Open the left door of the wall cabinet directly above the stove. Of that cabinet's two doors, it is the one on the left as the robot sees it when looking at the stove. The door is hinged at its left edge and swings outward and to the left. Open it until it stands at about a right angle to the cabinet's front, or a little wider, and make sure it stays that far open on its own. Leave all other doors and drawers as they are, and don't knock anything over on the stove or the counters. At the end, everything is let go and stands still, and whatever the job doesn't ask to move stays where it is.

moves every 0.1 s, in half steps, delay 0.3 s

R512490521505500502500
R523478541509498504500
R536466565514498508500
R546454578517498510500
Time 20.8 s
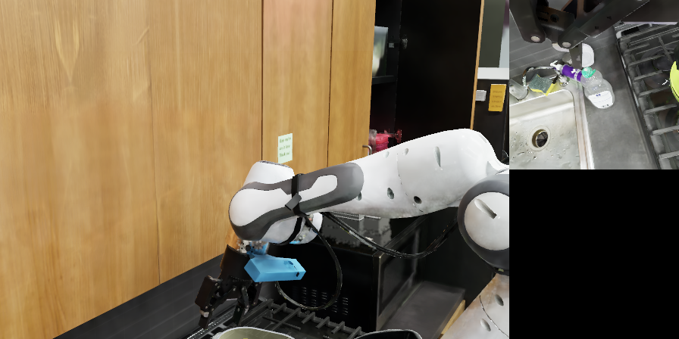C513 R481638491469595492433472431088e587552415

R548450579519498511500
R546448578522496510500
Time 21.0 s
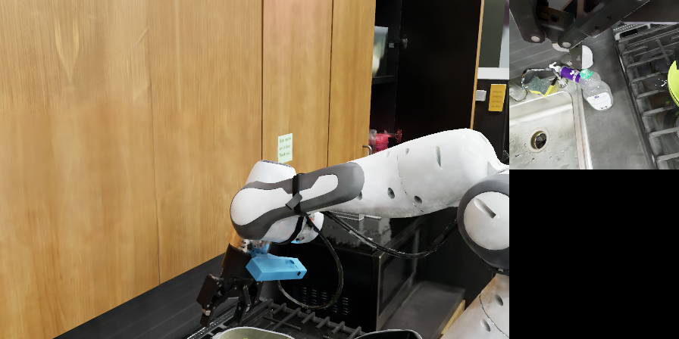C513 R482637493468594493434472431088e587552415

R544448577522496510500
R543446579524496511500
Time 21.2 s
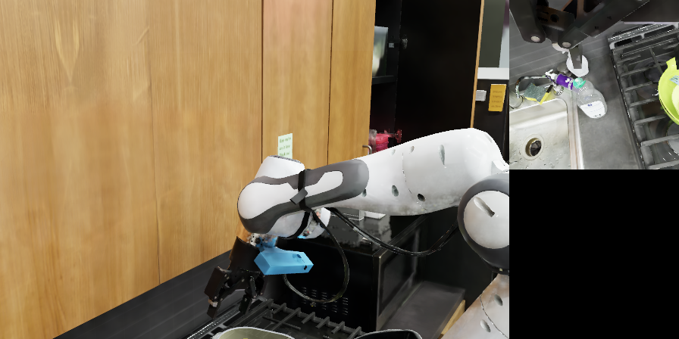C513 R485634499465594496434473430088e588552414

R534458561519496506500
R534458561519496506500
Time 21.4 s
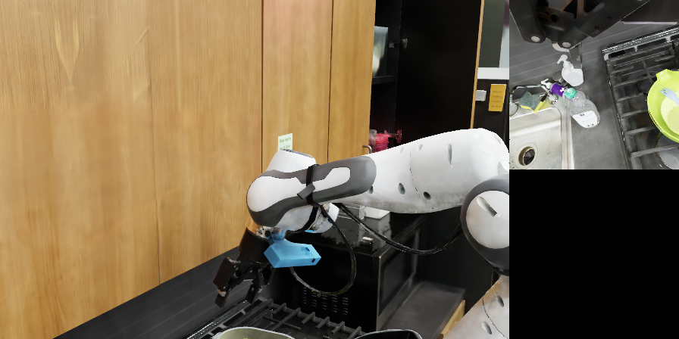C513 R488631504463593500435474428088e590553413

R534454566519496506500
R538448576523496508500
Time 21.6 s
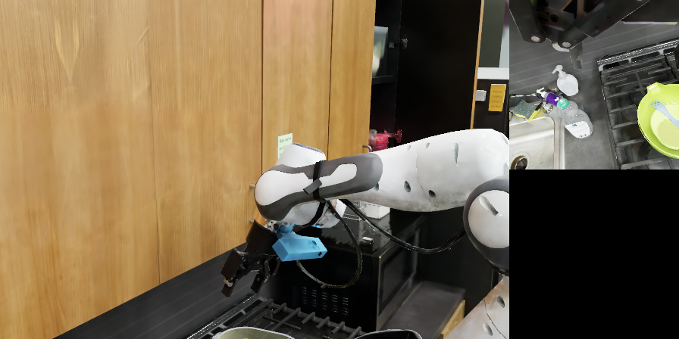C513 R491628510460592504436476427088e591553413

R534458561517496506500
R540448575522496510500
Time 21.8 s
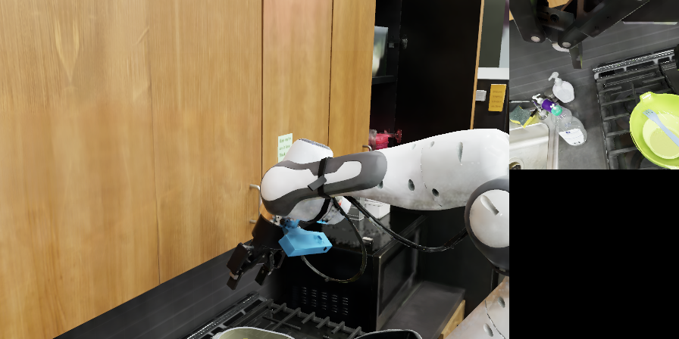C513 R493625514459591508437477426088e591553413

R546436593525494512500
R552420614531494514500
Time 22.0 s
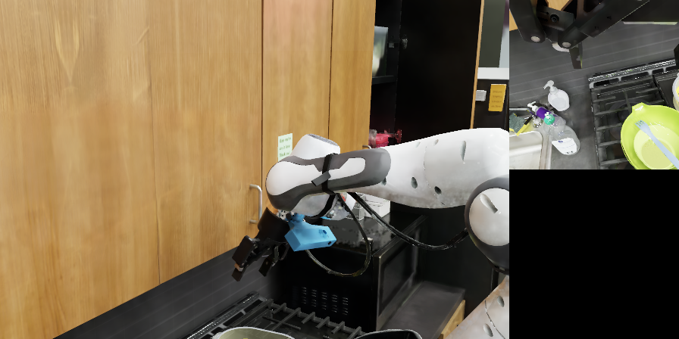C513 R496622519457589511438479425088e592553413

R554412623533494515500
R549408625535494516500
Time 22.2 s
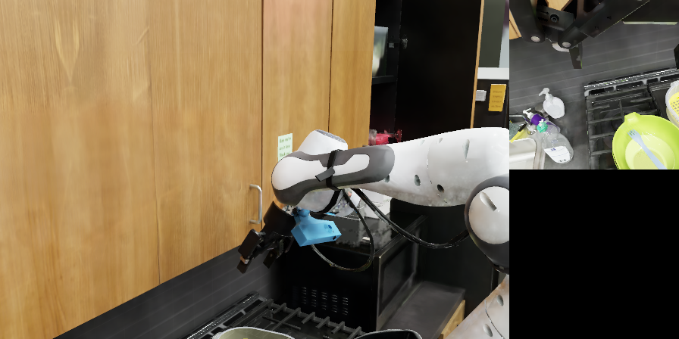C513 R498619524454588515438481423088e592553413

R537406627534494518500
R528406627534492518500
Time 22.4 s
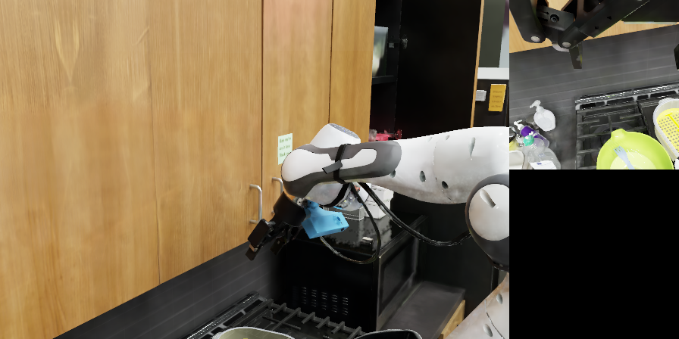C513 R503614532451585521440485422088e593554414

R523404629534492518500
R519406623528494515500
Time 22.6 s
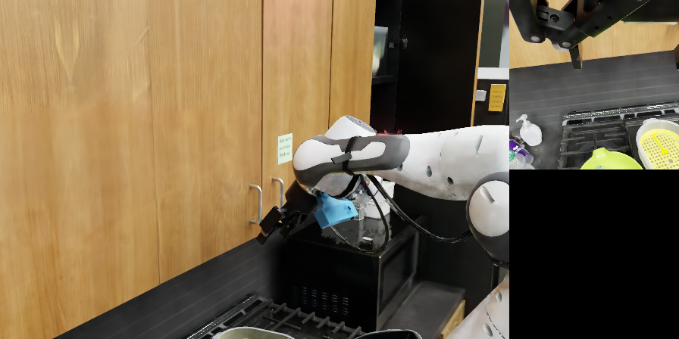C513 R508607541448580528441490420088e594554415

R515410617523494513500
R507424596515496507500
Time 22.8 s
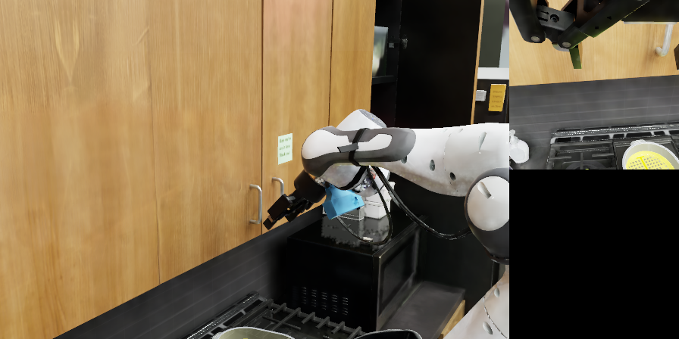C513 R511600550444575534442494419088e595554418

R502436582510496502500
R494458552504496500500
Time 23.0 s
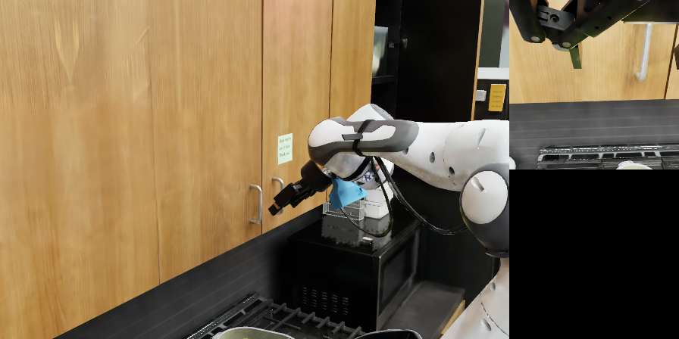C513 R514594558440570539443497418088e594553421

R490474531
R491486516
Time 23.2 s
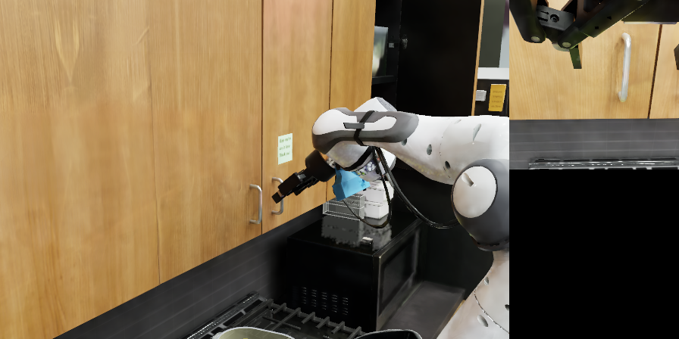C513 R516588565439567542443499418088e593553425

R492490507
R494492504
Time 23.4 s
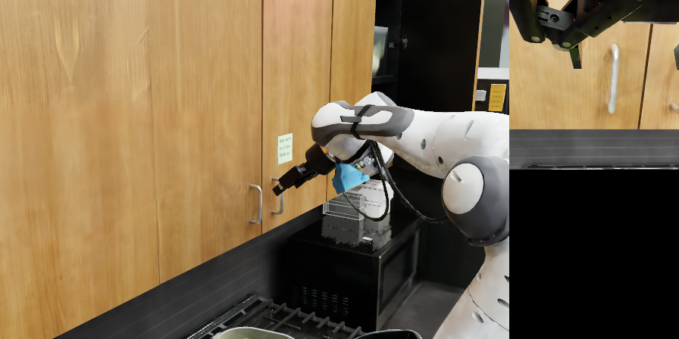C513 R516586569439567543443500418088e591552427

R495492502
R495492502
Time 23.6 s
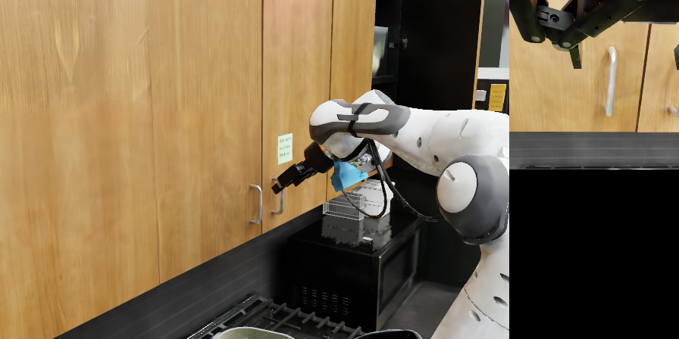C513 R515585570439567543443500418088e589552428

R497496501
hold
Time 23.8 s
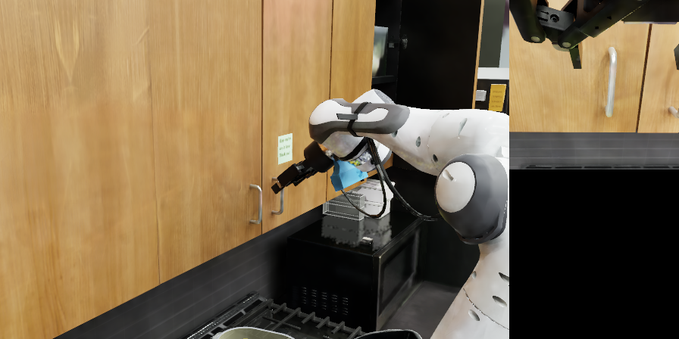C513 R515585570439567542443500418088e589552428

hold
hold
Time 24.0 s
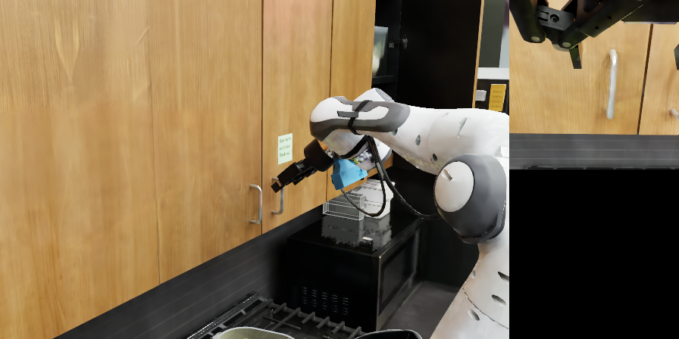C513 R515584570438567541444500417088e589552429

hold
hold
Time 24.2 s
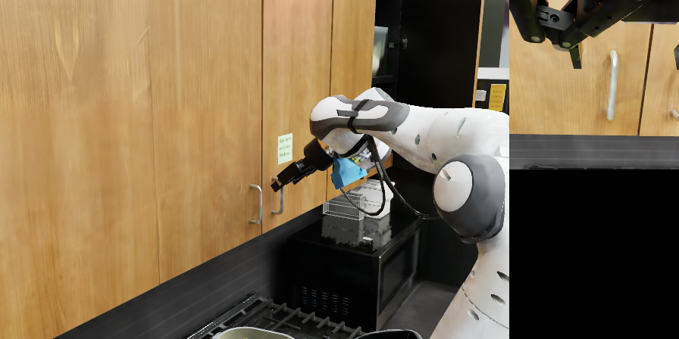C513 R515584570438567541445500417088e589552429

hold
R481520509
R460540519
R456548524
R453554531
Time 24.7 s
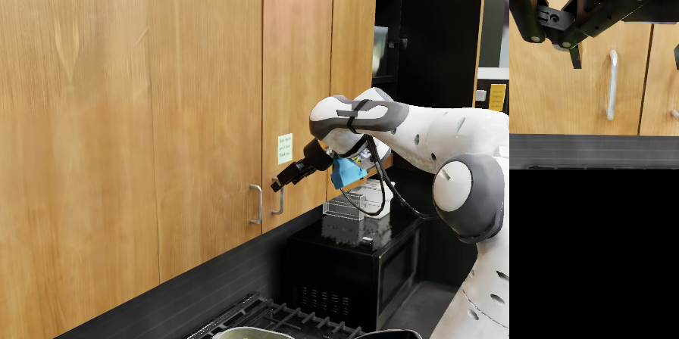C513 R514584570438567541445500417088e588552429

R458550534505504498500
R466542531505504498500
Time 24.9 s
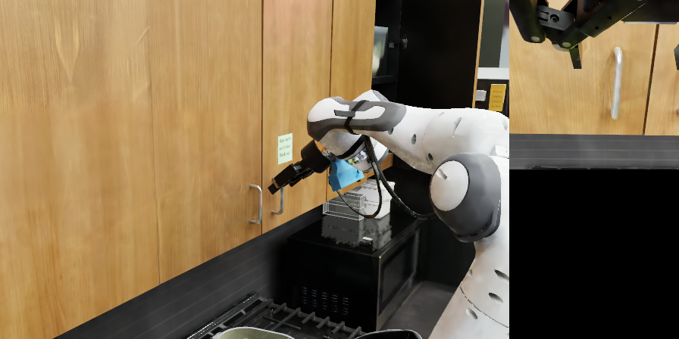C513 R512587570437567539446498416088e587552431

R472536527504504500500
R480528524504504500500
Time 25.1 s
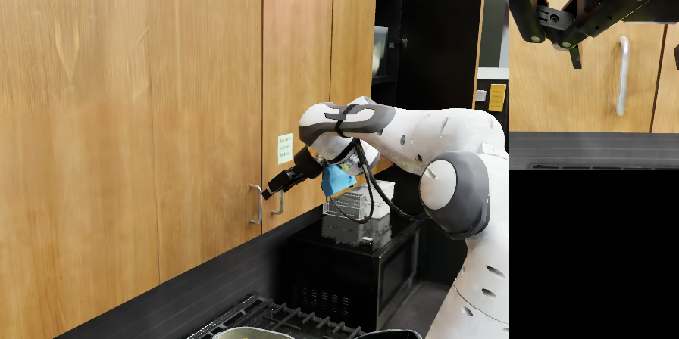C513 R508591572437568539446498416088e584551433

R488518521504504500500
R491514520504504500500
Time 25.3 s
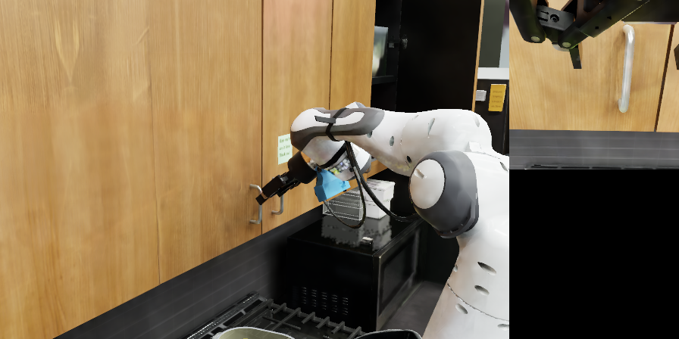C513 R505594573438568539446499416088e581551435

R492510518506504501500
R491510520506504501500
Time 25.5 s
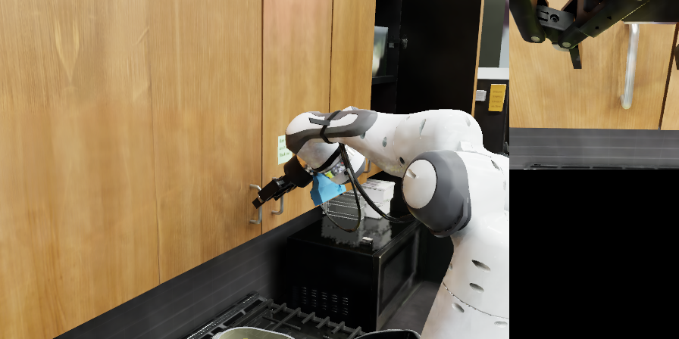C513 R503596574438568539446499416088e580551436

R491512520504504500500
R491514520504506500500
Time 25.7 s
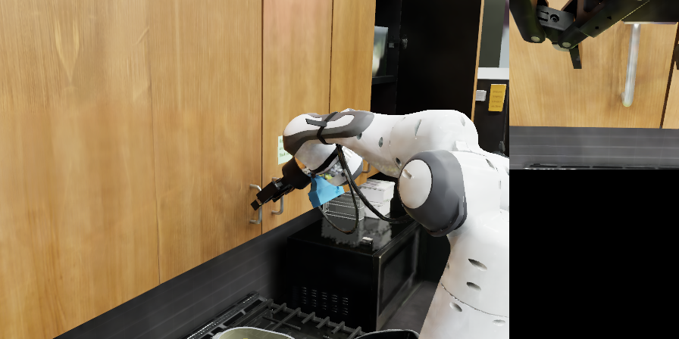C513 R502597575438568539446499416088e578551437

R494510519504506500500
R497506516504506500460
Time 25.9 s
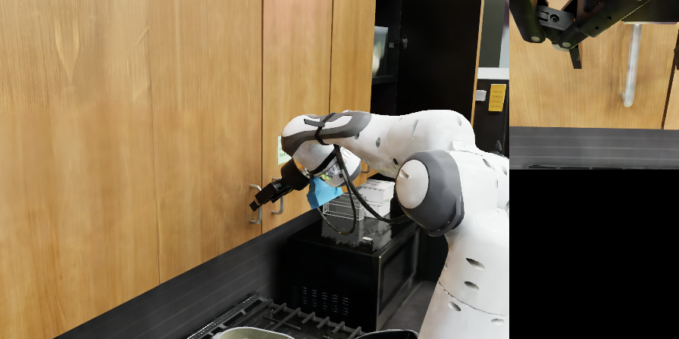C513 R501598575437568539446499416088e578551437

R501502513504504500460
R503500512504504500460
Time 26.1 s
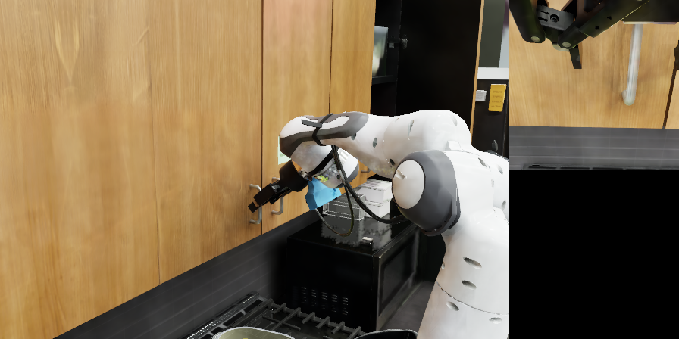C513 R500599576437568539446499416088e577551438

R504500511504504502460
R504500511504504502460
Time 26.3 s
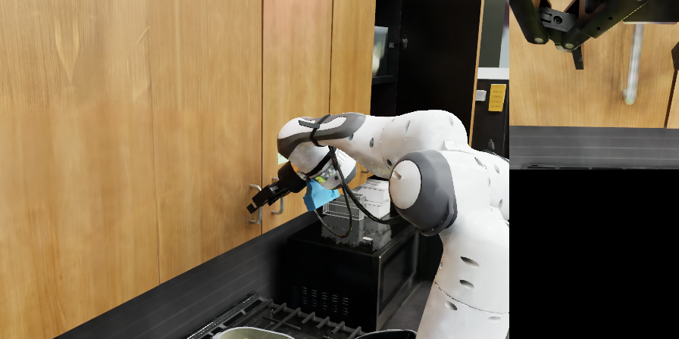C513 R500600576438568539446499416079e576551438

R503500508504504502460
R500502504503502499460
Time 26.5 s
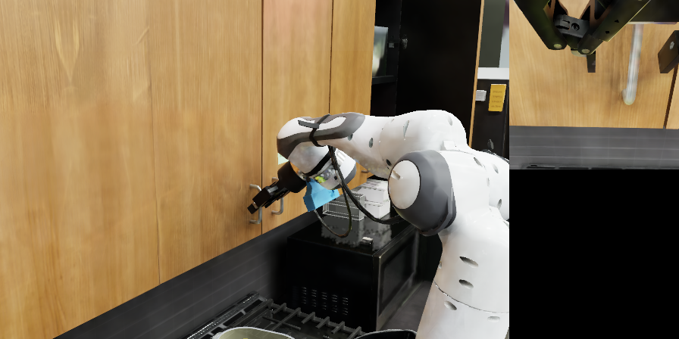C513 R500600577438568539446499416059e575551438

R500504500500500500468
R499504497500500500478
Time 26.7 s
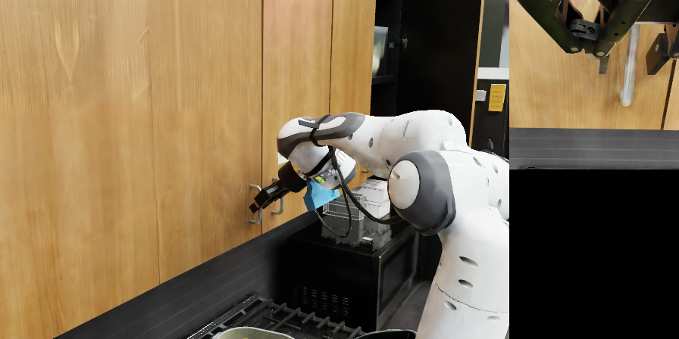C513 R500599578438567540445500416038e575551438

R501504498500500500488
R501504498500500500489
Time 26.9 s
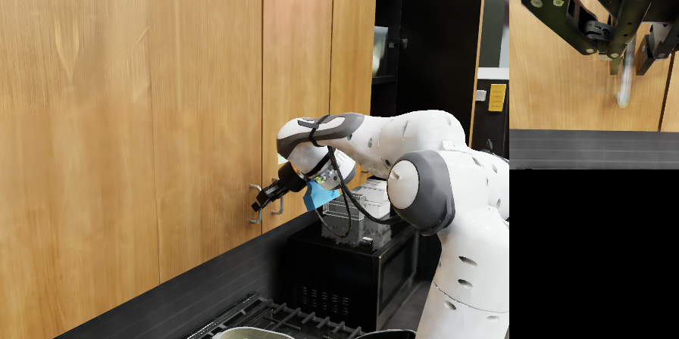C513 R500599578438567541445500417017e575551438

R501504498500500500489
R501504498
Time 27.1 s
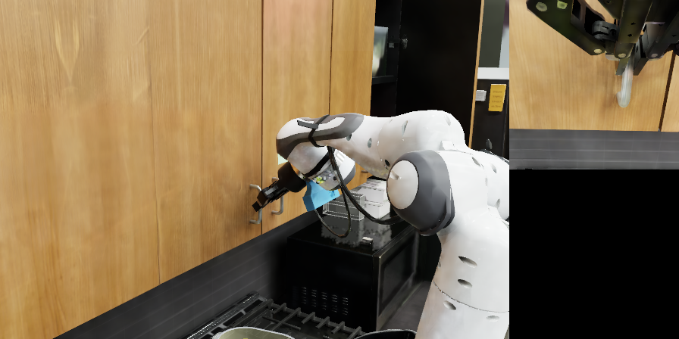C513 R500599578438567541445500417011e575551438

R501504498
R501504498
R501504498
R501504498
R501504498
R501504498
R501504498
R501504498
R501504498
R501504498
R501504498
R508504493500504500490
R515504487500506500490
R529504476500512500490
R541504464498518499490
R557504447496524498490
R569504435496528498490
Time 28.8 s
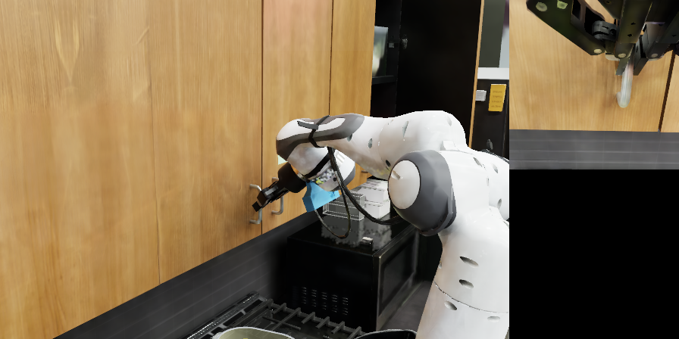C513 R500599578438566543444501417011e576551438

R578504421496532500490
R582504412497534501490
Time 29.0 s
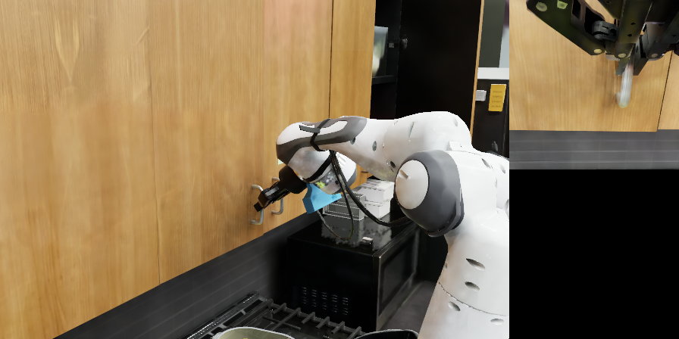C513 R502599577440566545440501420011e578551436

R581504405497536501490
R579504399497536501490
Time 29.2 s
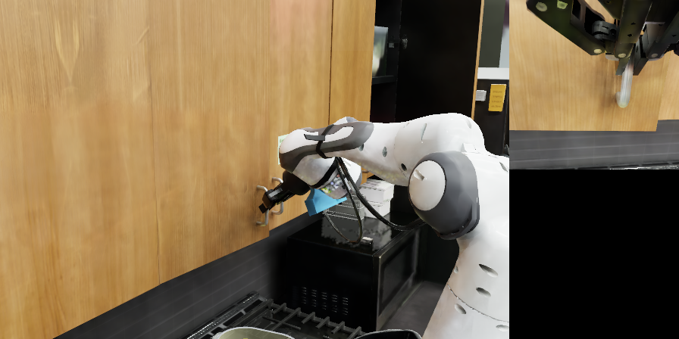C513 R505599574444566549435501424011e582551432

R574504395497536501490
R570504394497536501490
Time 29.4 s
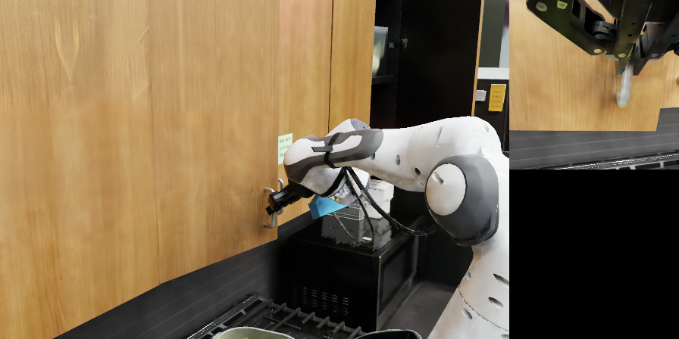C513 R510599569448566553429501429011e586551425

R566504389498538499490
R562504388498538499490
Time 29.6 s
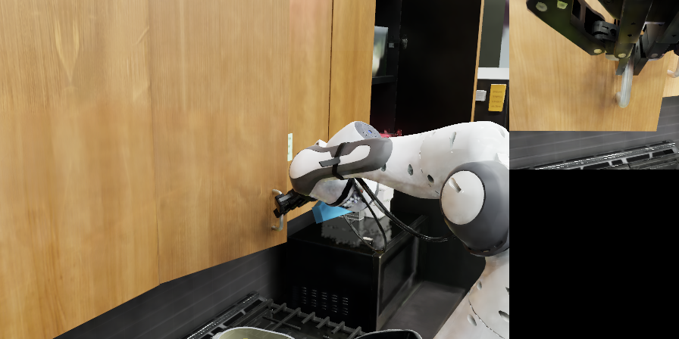C513 R515599563452566558423501436011e588552418

R557504385498538499490
R553504383498538499490
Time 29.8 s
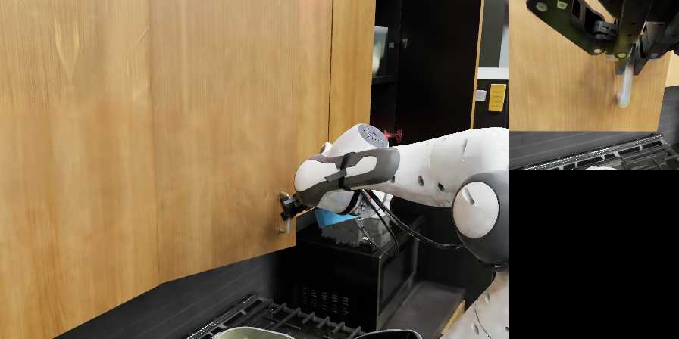C513 R519599557457566561418500442011e589553409

R547504381498538499490
R542504378497540497490
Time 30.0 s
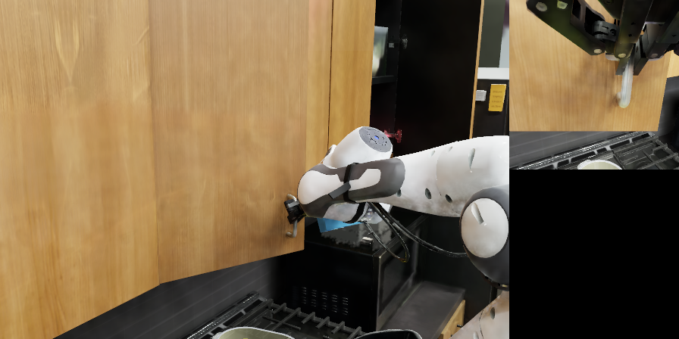C513 R522599552461566564415500448011e589555403

R537504376497540497490
R533504374497540497490
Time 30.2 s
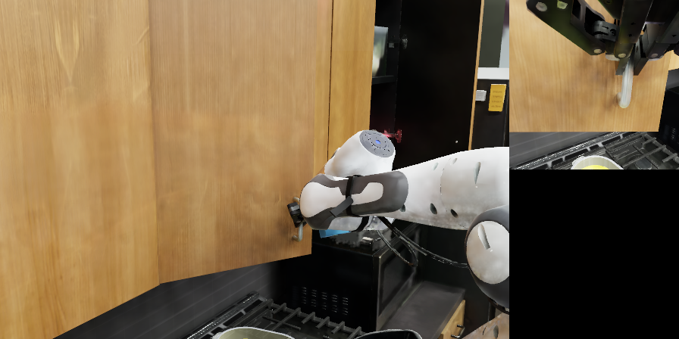C513 R525599544467566568410499457011e587558391

R527504374497540497490
R522504374497542497490
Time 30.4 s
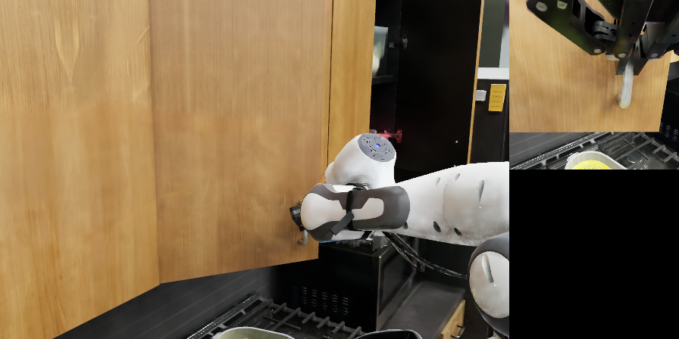C513 R528599538473566570406499465011e585562382

R516504373498542495490
R511504375500542496490
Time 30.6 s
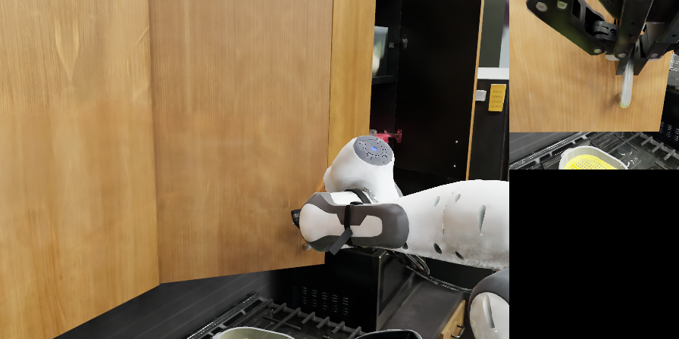C513 R530599530479566572404498473011e582568373

R505504377500542496490
R500504379500542496490
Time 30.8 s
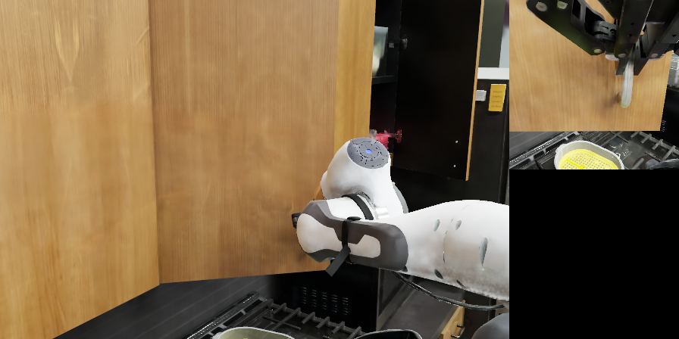C513 R531599523485567573402498481011e580575365

R494504383500542496490
R490504386502542496490
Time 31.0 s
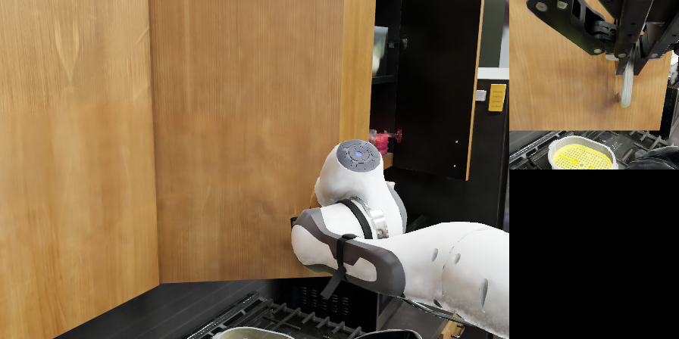C513 R531599515492567574400498490011e578583358

R485504388501542498490
R481504388498542499490
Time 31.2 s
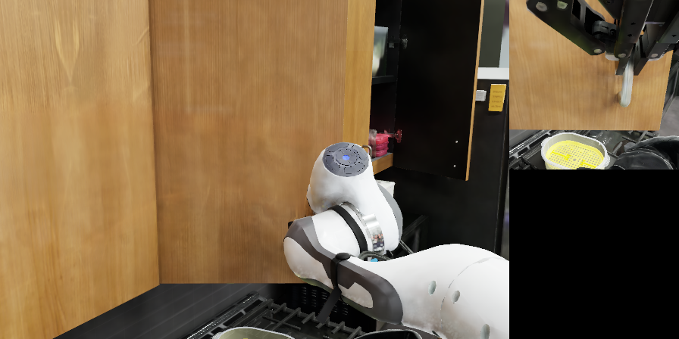C513 R531599507499567574400499499011e577591353

R475504390498542499490e492552479
R471504390498542499490e495536487
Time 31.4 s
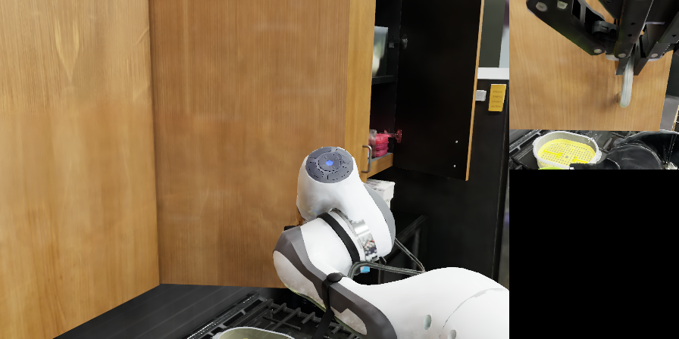C513 R530599500506567574400500508011e576598350

R466504392498542499490
R462504395498542499490
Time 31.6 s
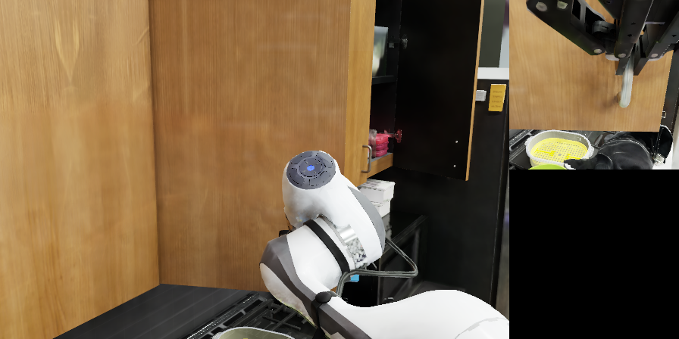C513 R528599492513566574401500517011e575603347

R459504398498542499490
R455504401498544499490e463484503
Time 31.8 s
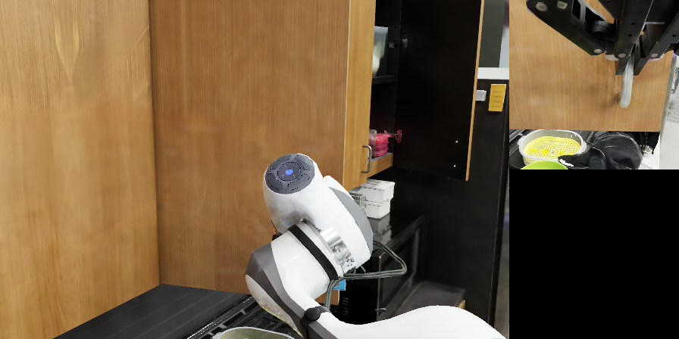C513 R526599485519566573403500525011e575606346

R454504409498544499490e458474505
R458504419496542500490
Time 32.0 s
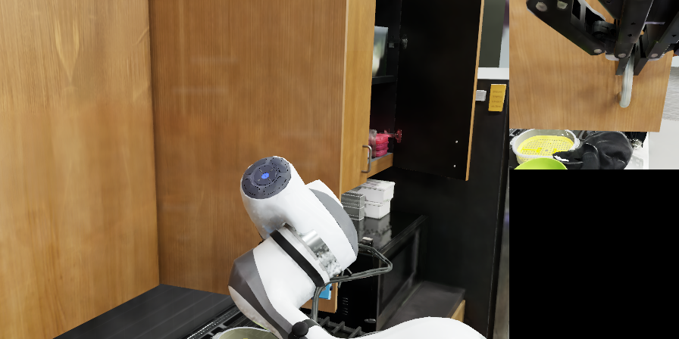C513 R523599478525566571406500533011e574607346

R463504432494538499490
R470504445494534499490
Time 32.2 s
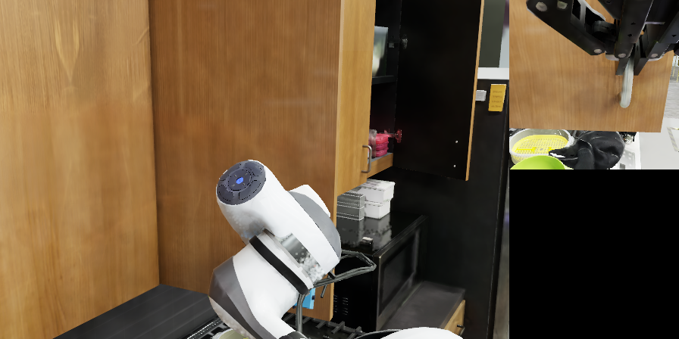C513 R520599472530566569408499540011e573607346

R475504454494532499490
R481504460496528498490e457468511
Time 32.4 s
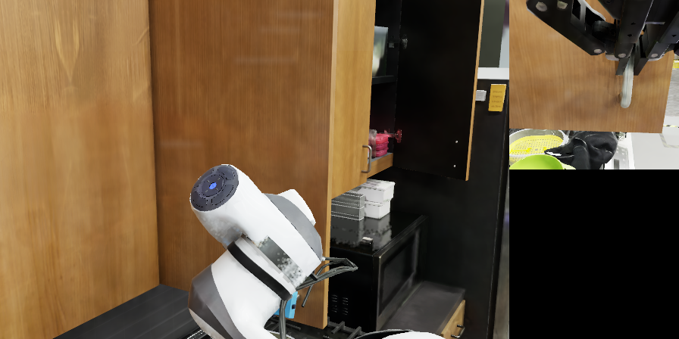C513 R516599466534565568411498546011e572606346

R484504467496526498490e464468512
R488504473496524498490
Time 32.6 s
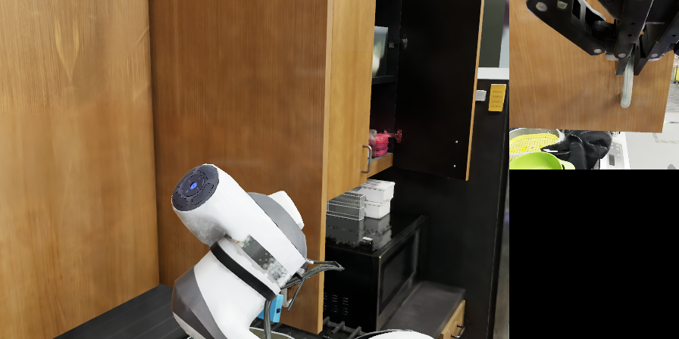C513 R513599463537566566414499550011e569605346

R492504474496524498490
R491504476496524498490
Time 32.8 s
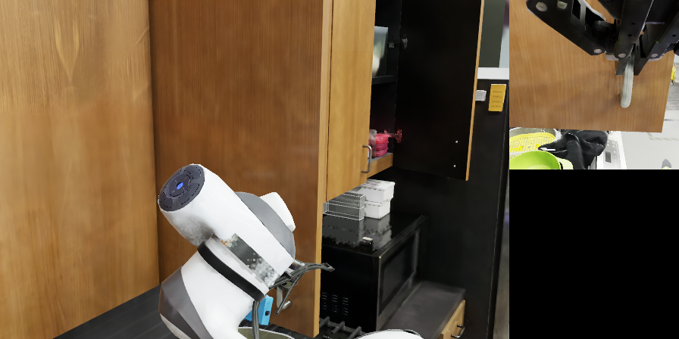C513 R512599461539566564415499553011e567604346

R491504476496524498490
R493504477496522498490
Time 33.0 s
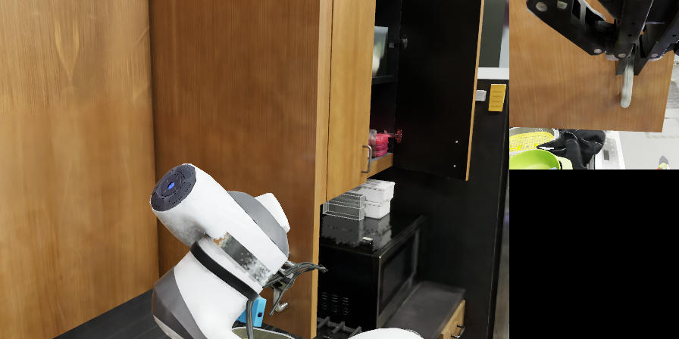C513 R511599460540566563416498555011e567604347

R497504483496520498490
R499504487497518497490
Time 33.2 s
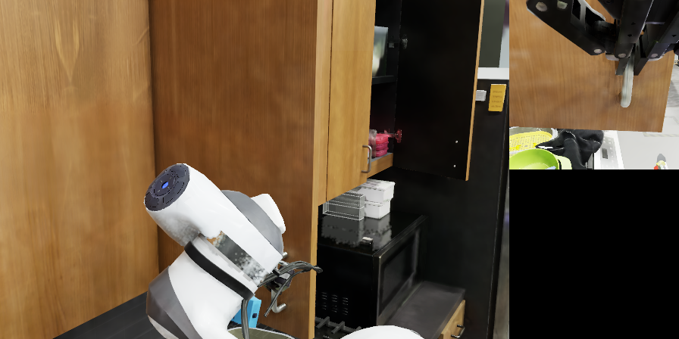C513 R510599458541566562417498556011e566603347

R503504488497518497490
R505504489497516497490
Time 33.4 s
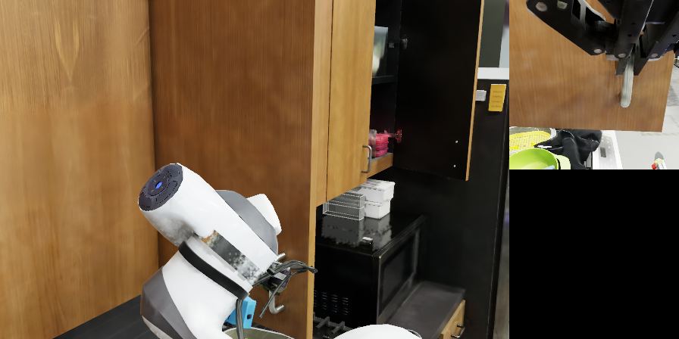C513 R509599457542567562418499558011e565602347

R504504491497516497490
R504504491497516497490
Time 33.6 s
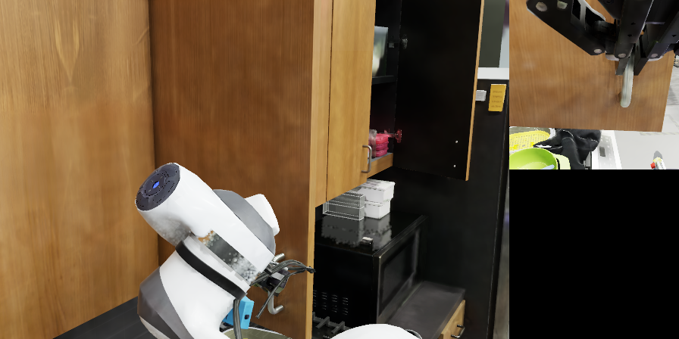C513 R508599457543567561419499558011e565602347

R506504492499516497490
R507504494498512499490
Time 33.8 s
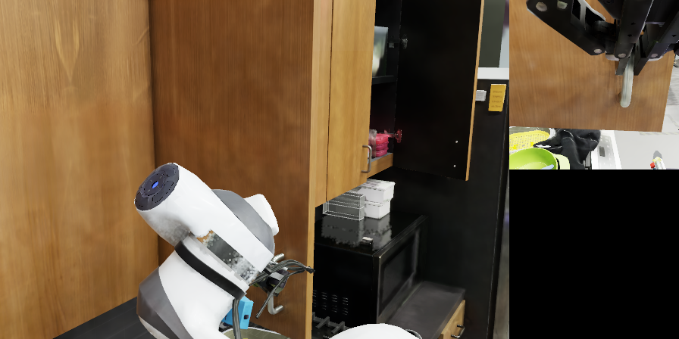C513 R508599457543567561419499558011e564602347

R509504495498508499490
R508504497
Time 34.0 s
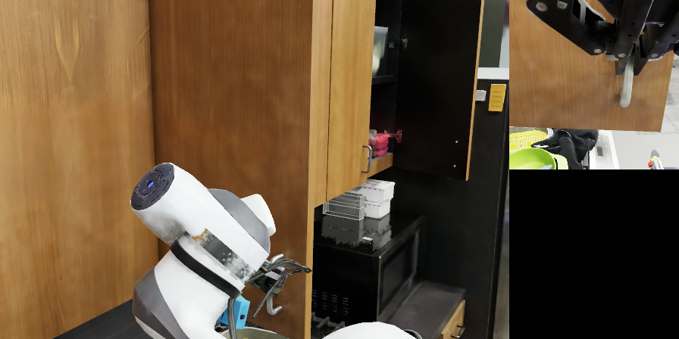C513 R508599456545567560420499560011e563601348

R508504497
R508504497
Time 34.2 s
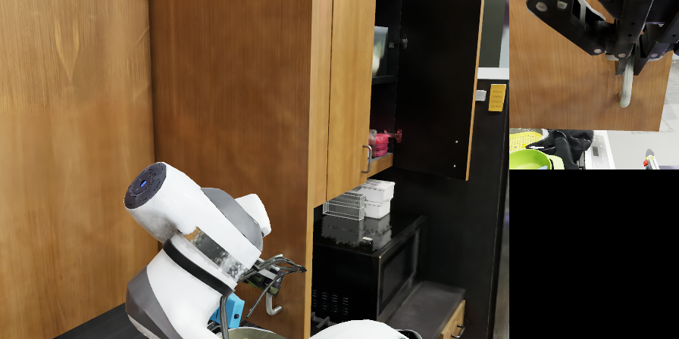C513 R508599456547567558422500563011e561601348

R508504497
R508504497500500500540
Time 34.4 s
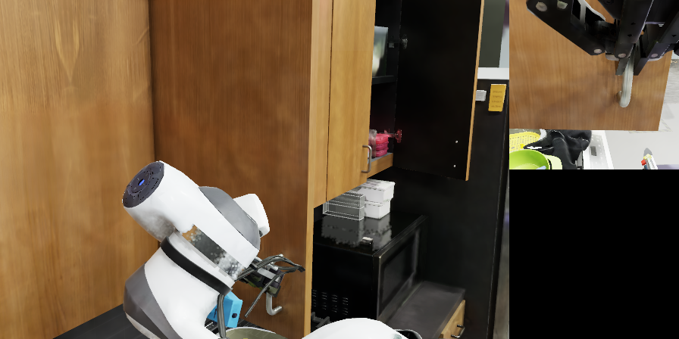C513 R508599456547567557423500564011e560600348

R507502494500500500540
R502496490500500500540
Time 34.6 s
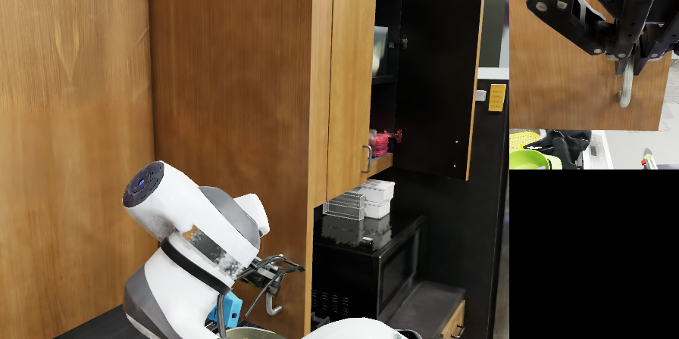C513 R508599456547567557423500564011e560600348

R489484491502496501540
R470460475504494502540
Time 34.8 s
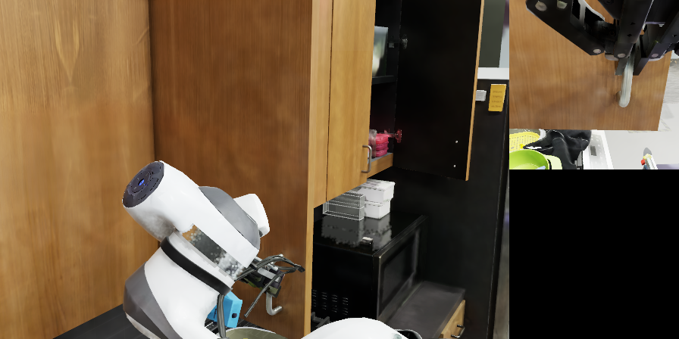C513 R508600456548567557423501564017e560600348

R453438459504494502540
R438418448504494502537
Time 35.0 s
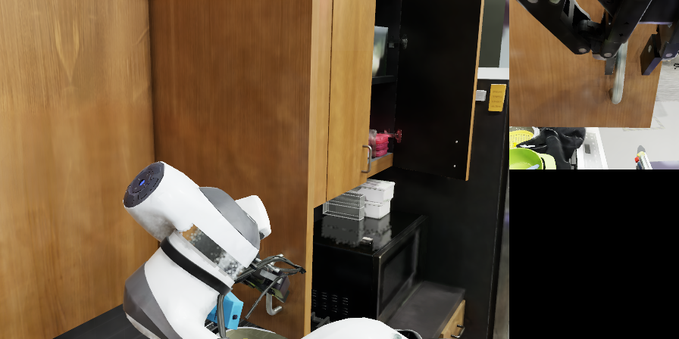C513 R510600455549568555425501566037e560600348

R431408444504494502527
R444426464504494500517
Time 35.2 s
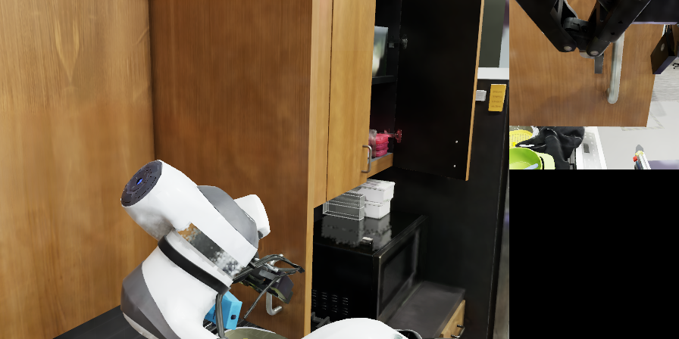C513 R509599452549568555425501566056e560600348

R460450486503494499507
R475470502
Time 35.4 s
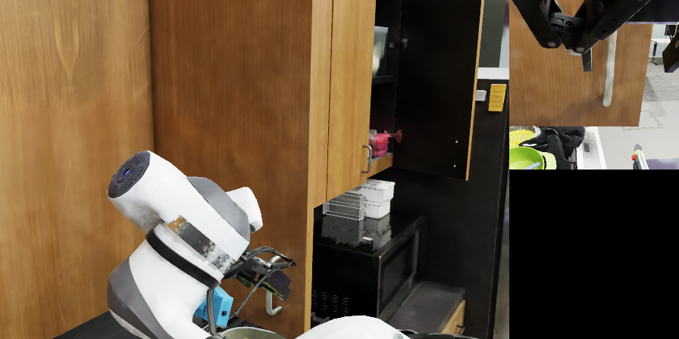C513 R505594447549568555425501566076e559599349

R483480508
R487484509
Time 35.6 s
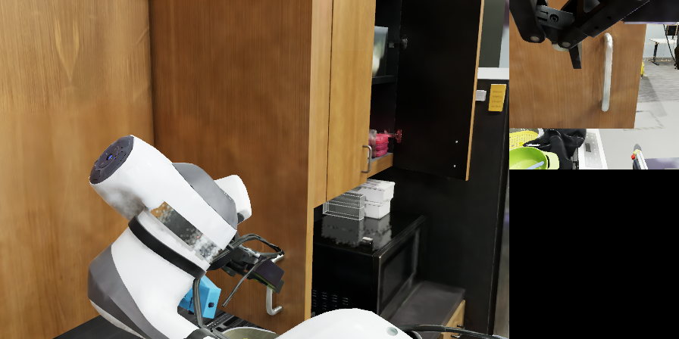C513 R502590444548568556424500565089e557598350

R488484508504494500500
R490484507504496500500
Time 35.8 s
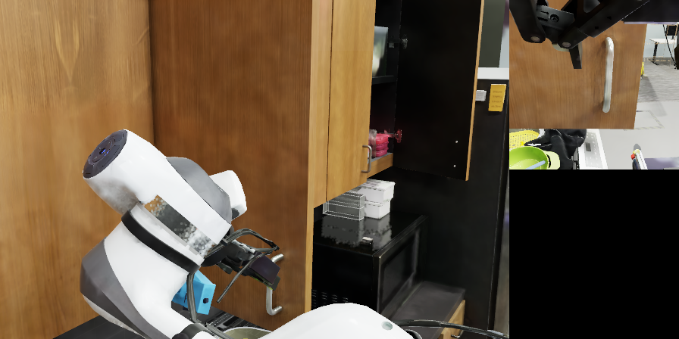C513 R501589443548568555424501565088e556597350

R492488507
R496490509
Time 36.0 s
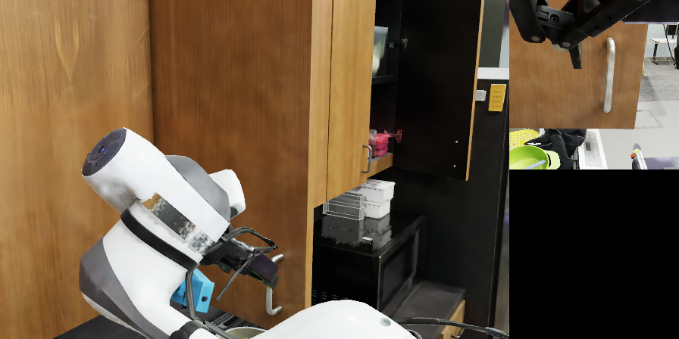C513 R501588443548568555424501565088e555596351

R498494510
R499496508
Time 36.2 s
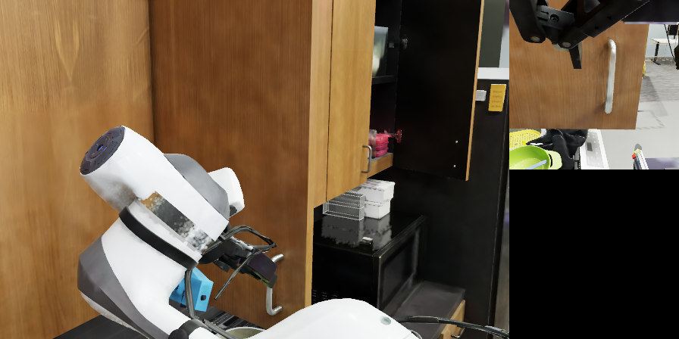C513 R500587443548568556424501565088e555596351

R499500506
hold
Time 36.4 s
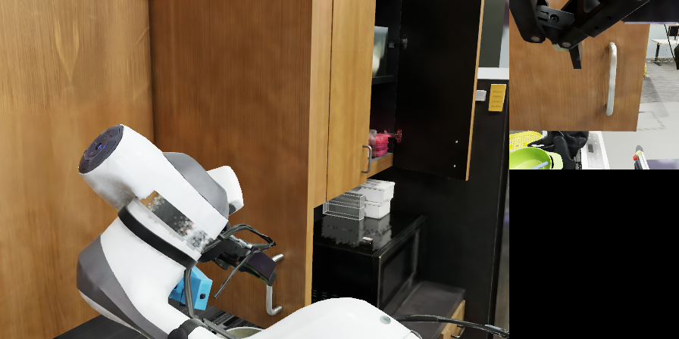C513 R500587443548567556424500564088e555596351

hold
hold
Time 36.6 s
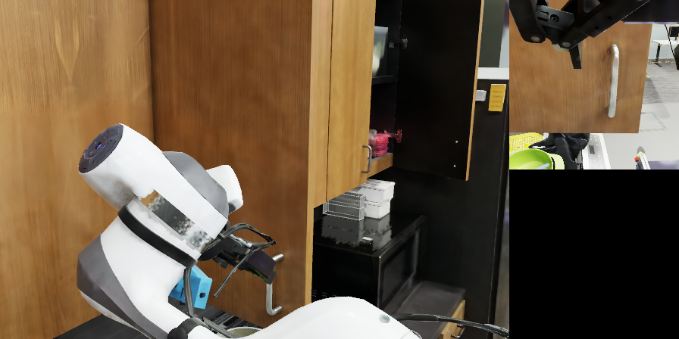C513 R499586444548567557423500564088e555595351

hold
hold
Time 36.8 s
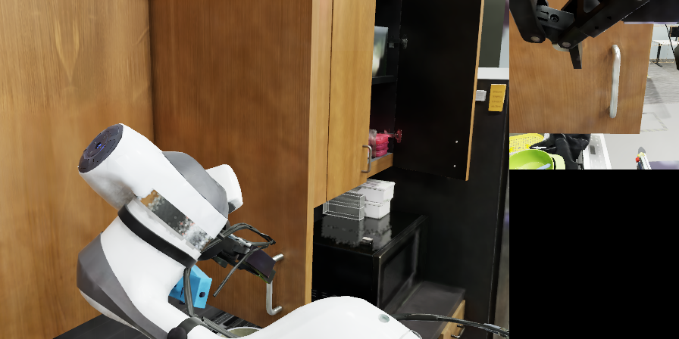C513 R499586444547567557423500564088e555595351

hold
hold
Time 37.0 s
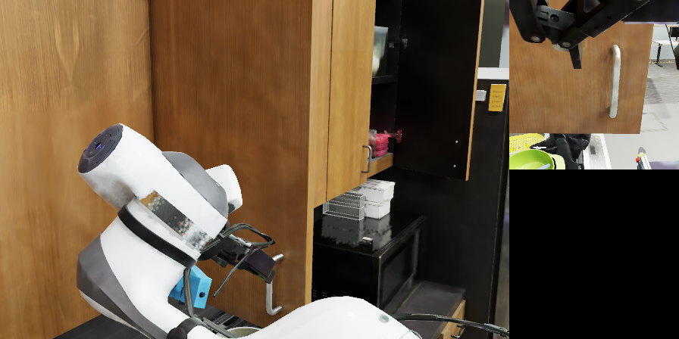C513 R499586444547567557423500564088e555595351

hold
hold
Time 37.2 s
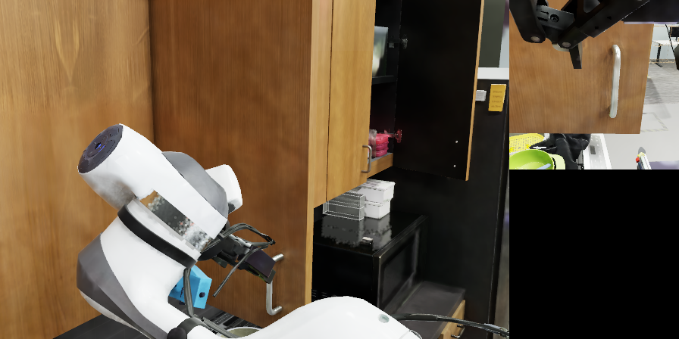C513 R499586444547567557423500564088e555595351

hold
hold
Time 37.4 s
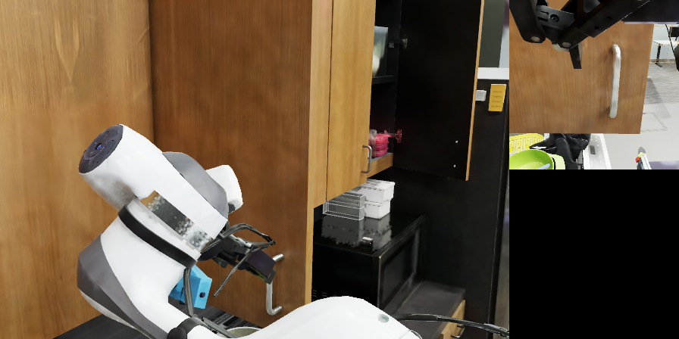C513 R499586444548567557423500564088e555595351

hold
hold
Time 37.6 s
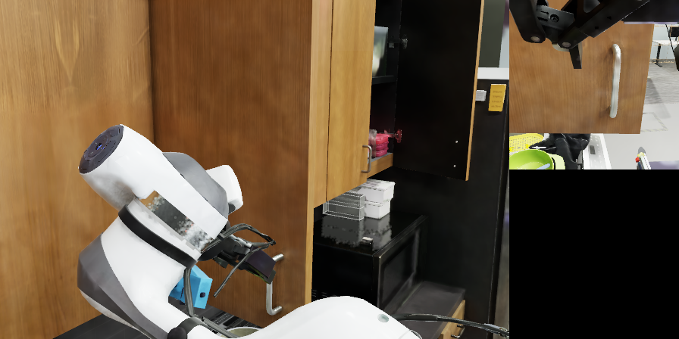C513 R499587445548567557423500564088e555595351

hold
hold
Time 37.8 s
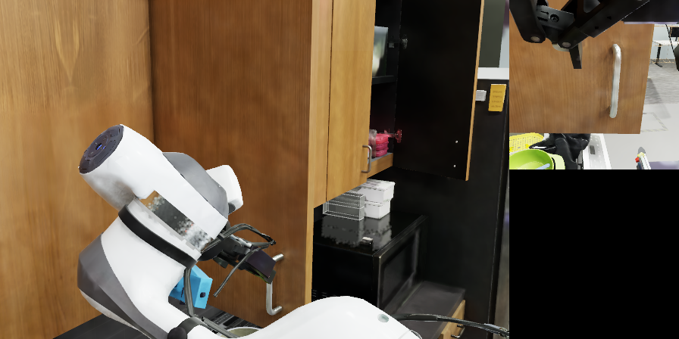C513 R499587445548567557423500564088e555595351

done
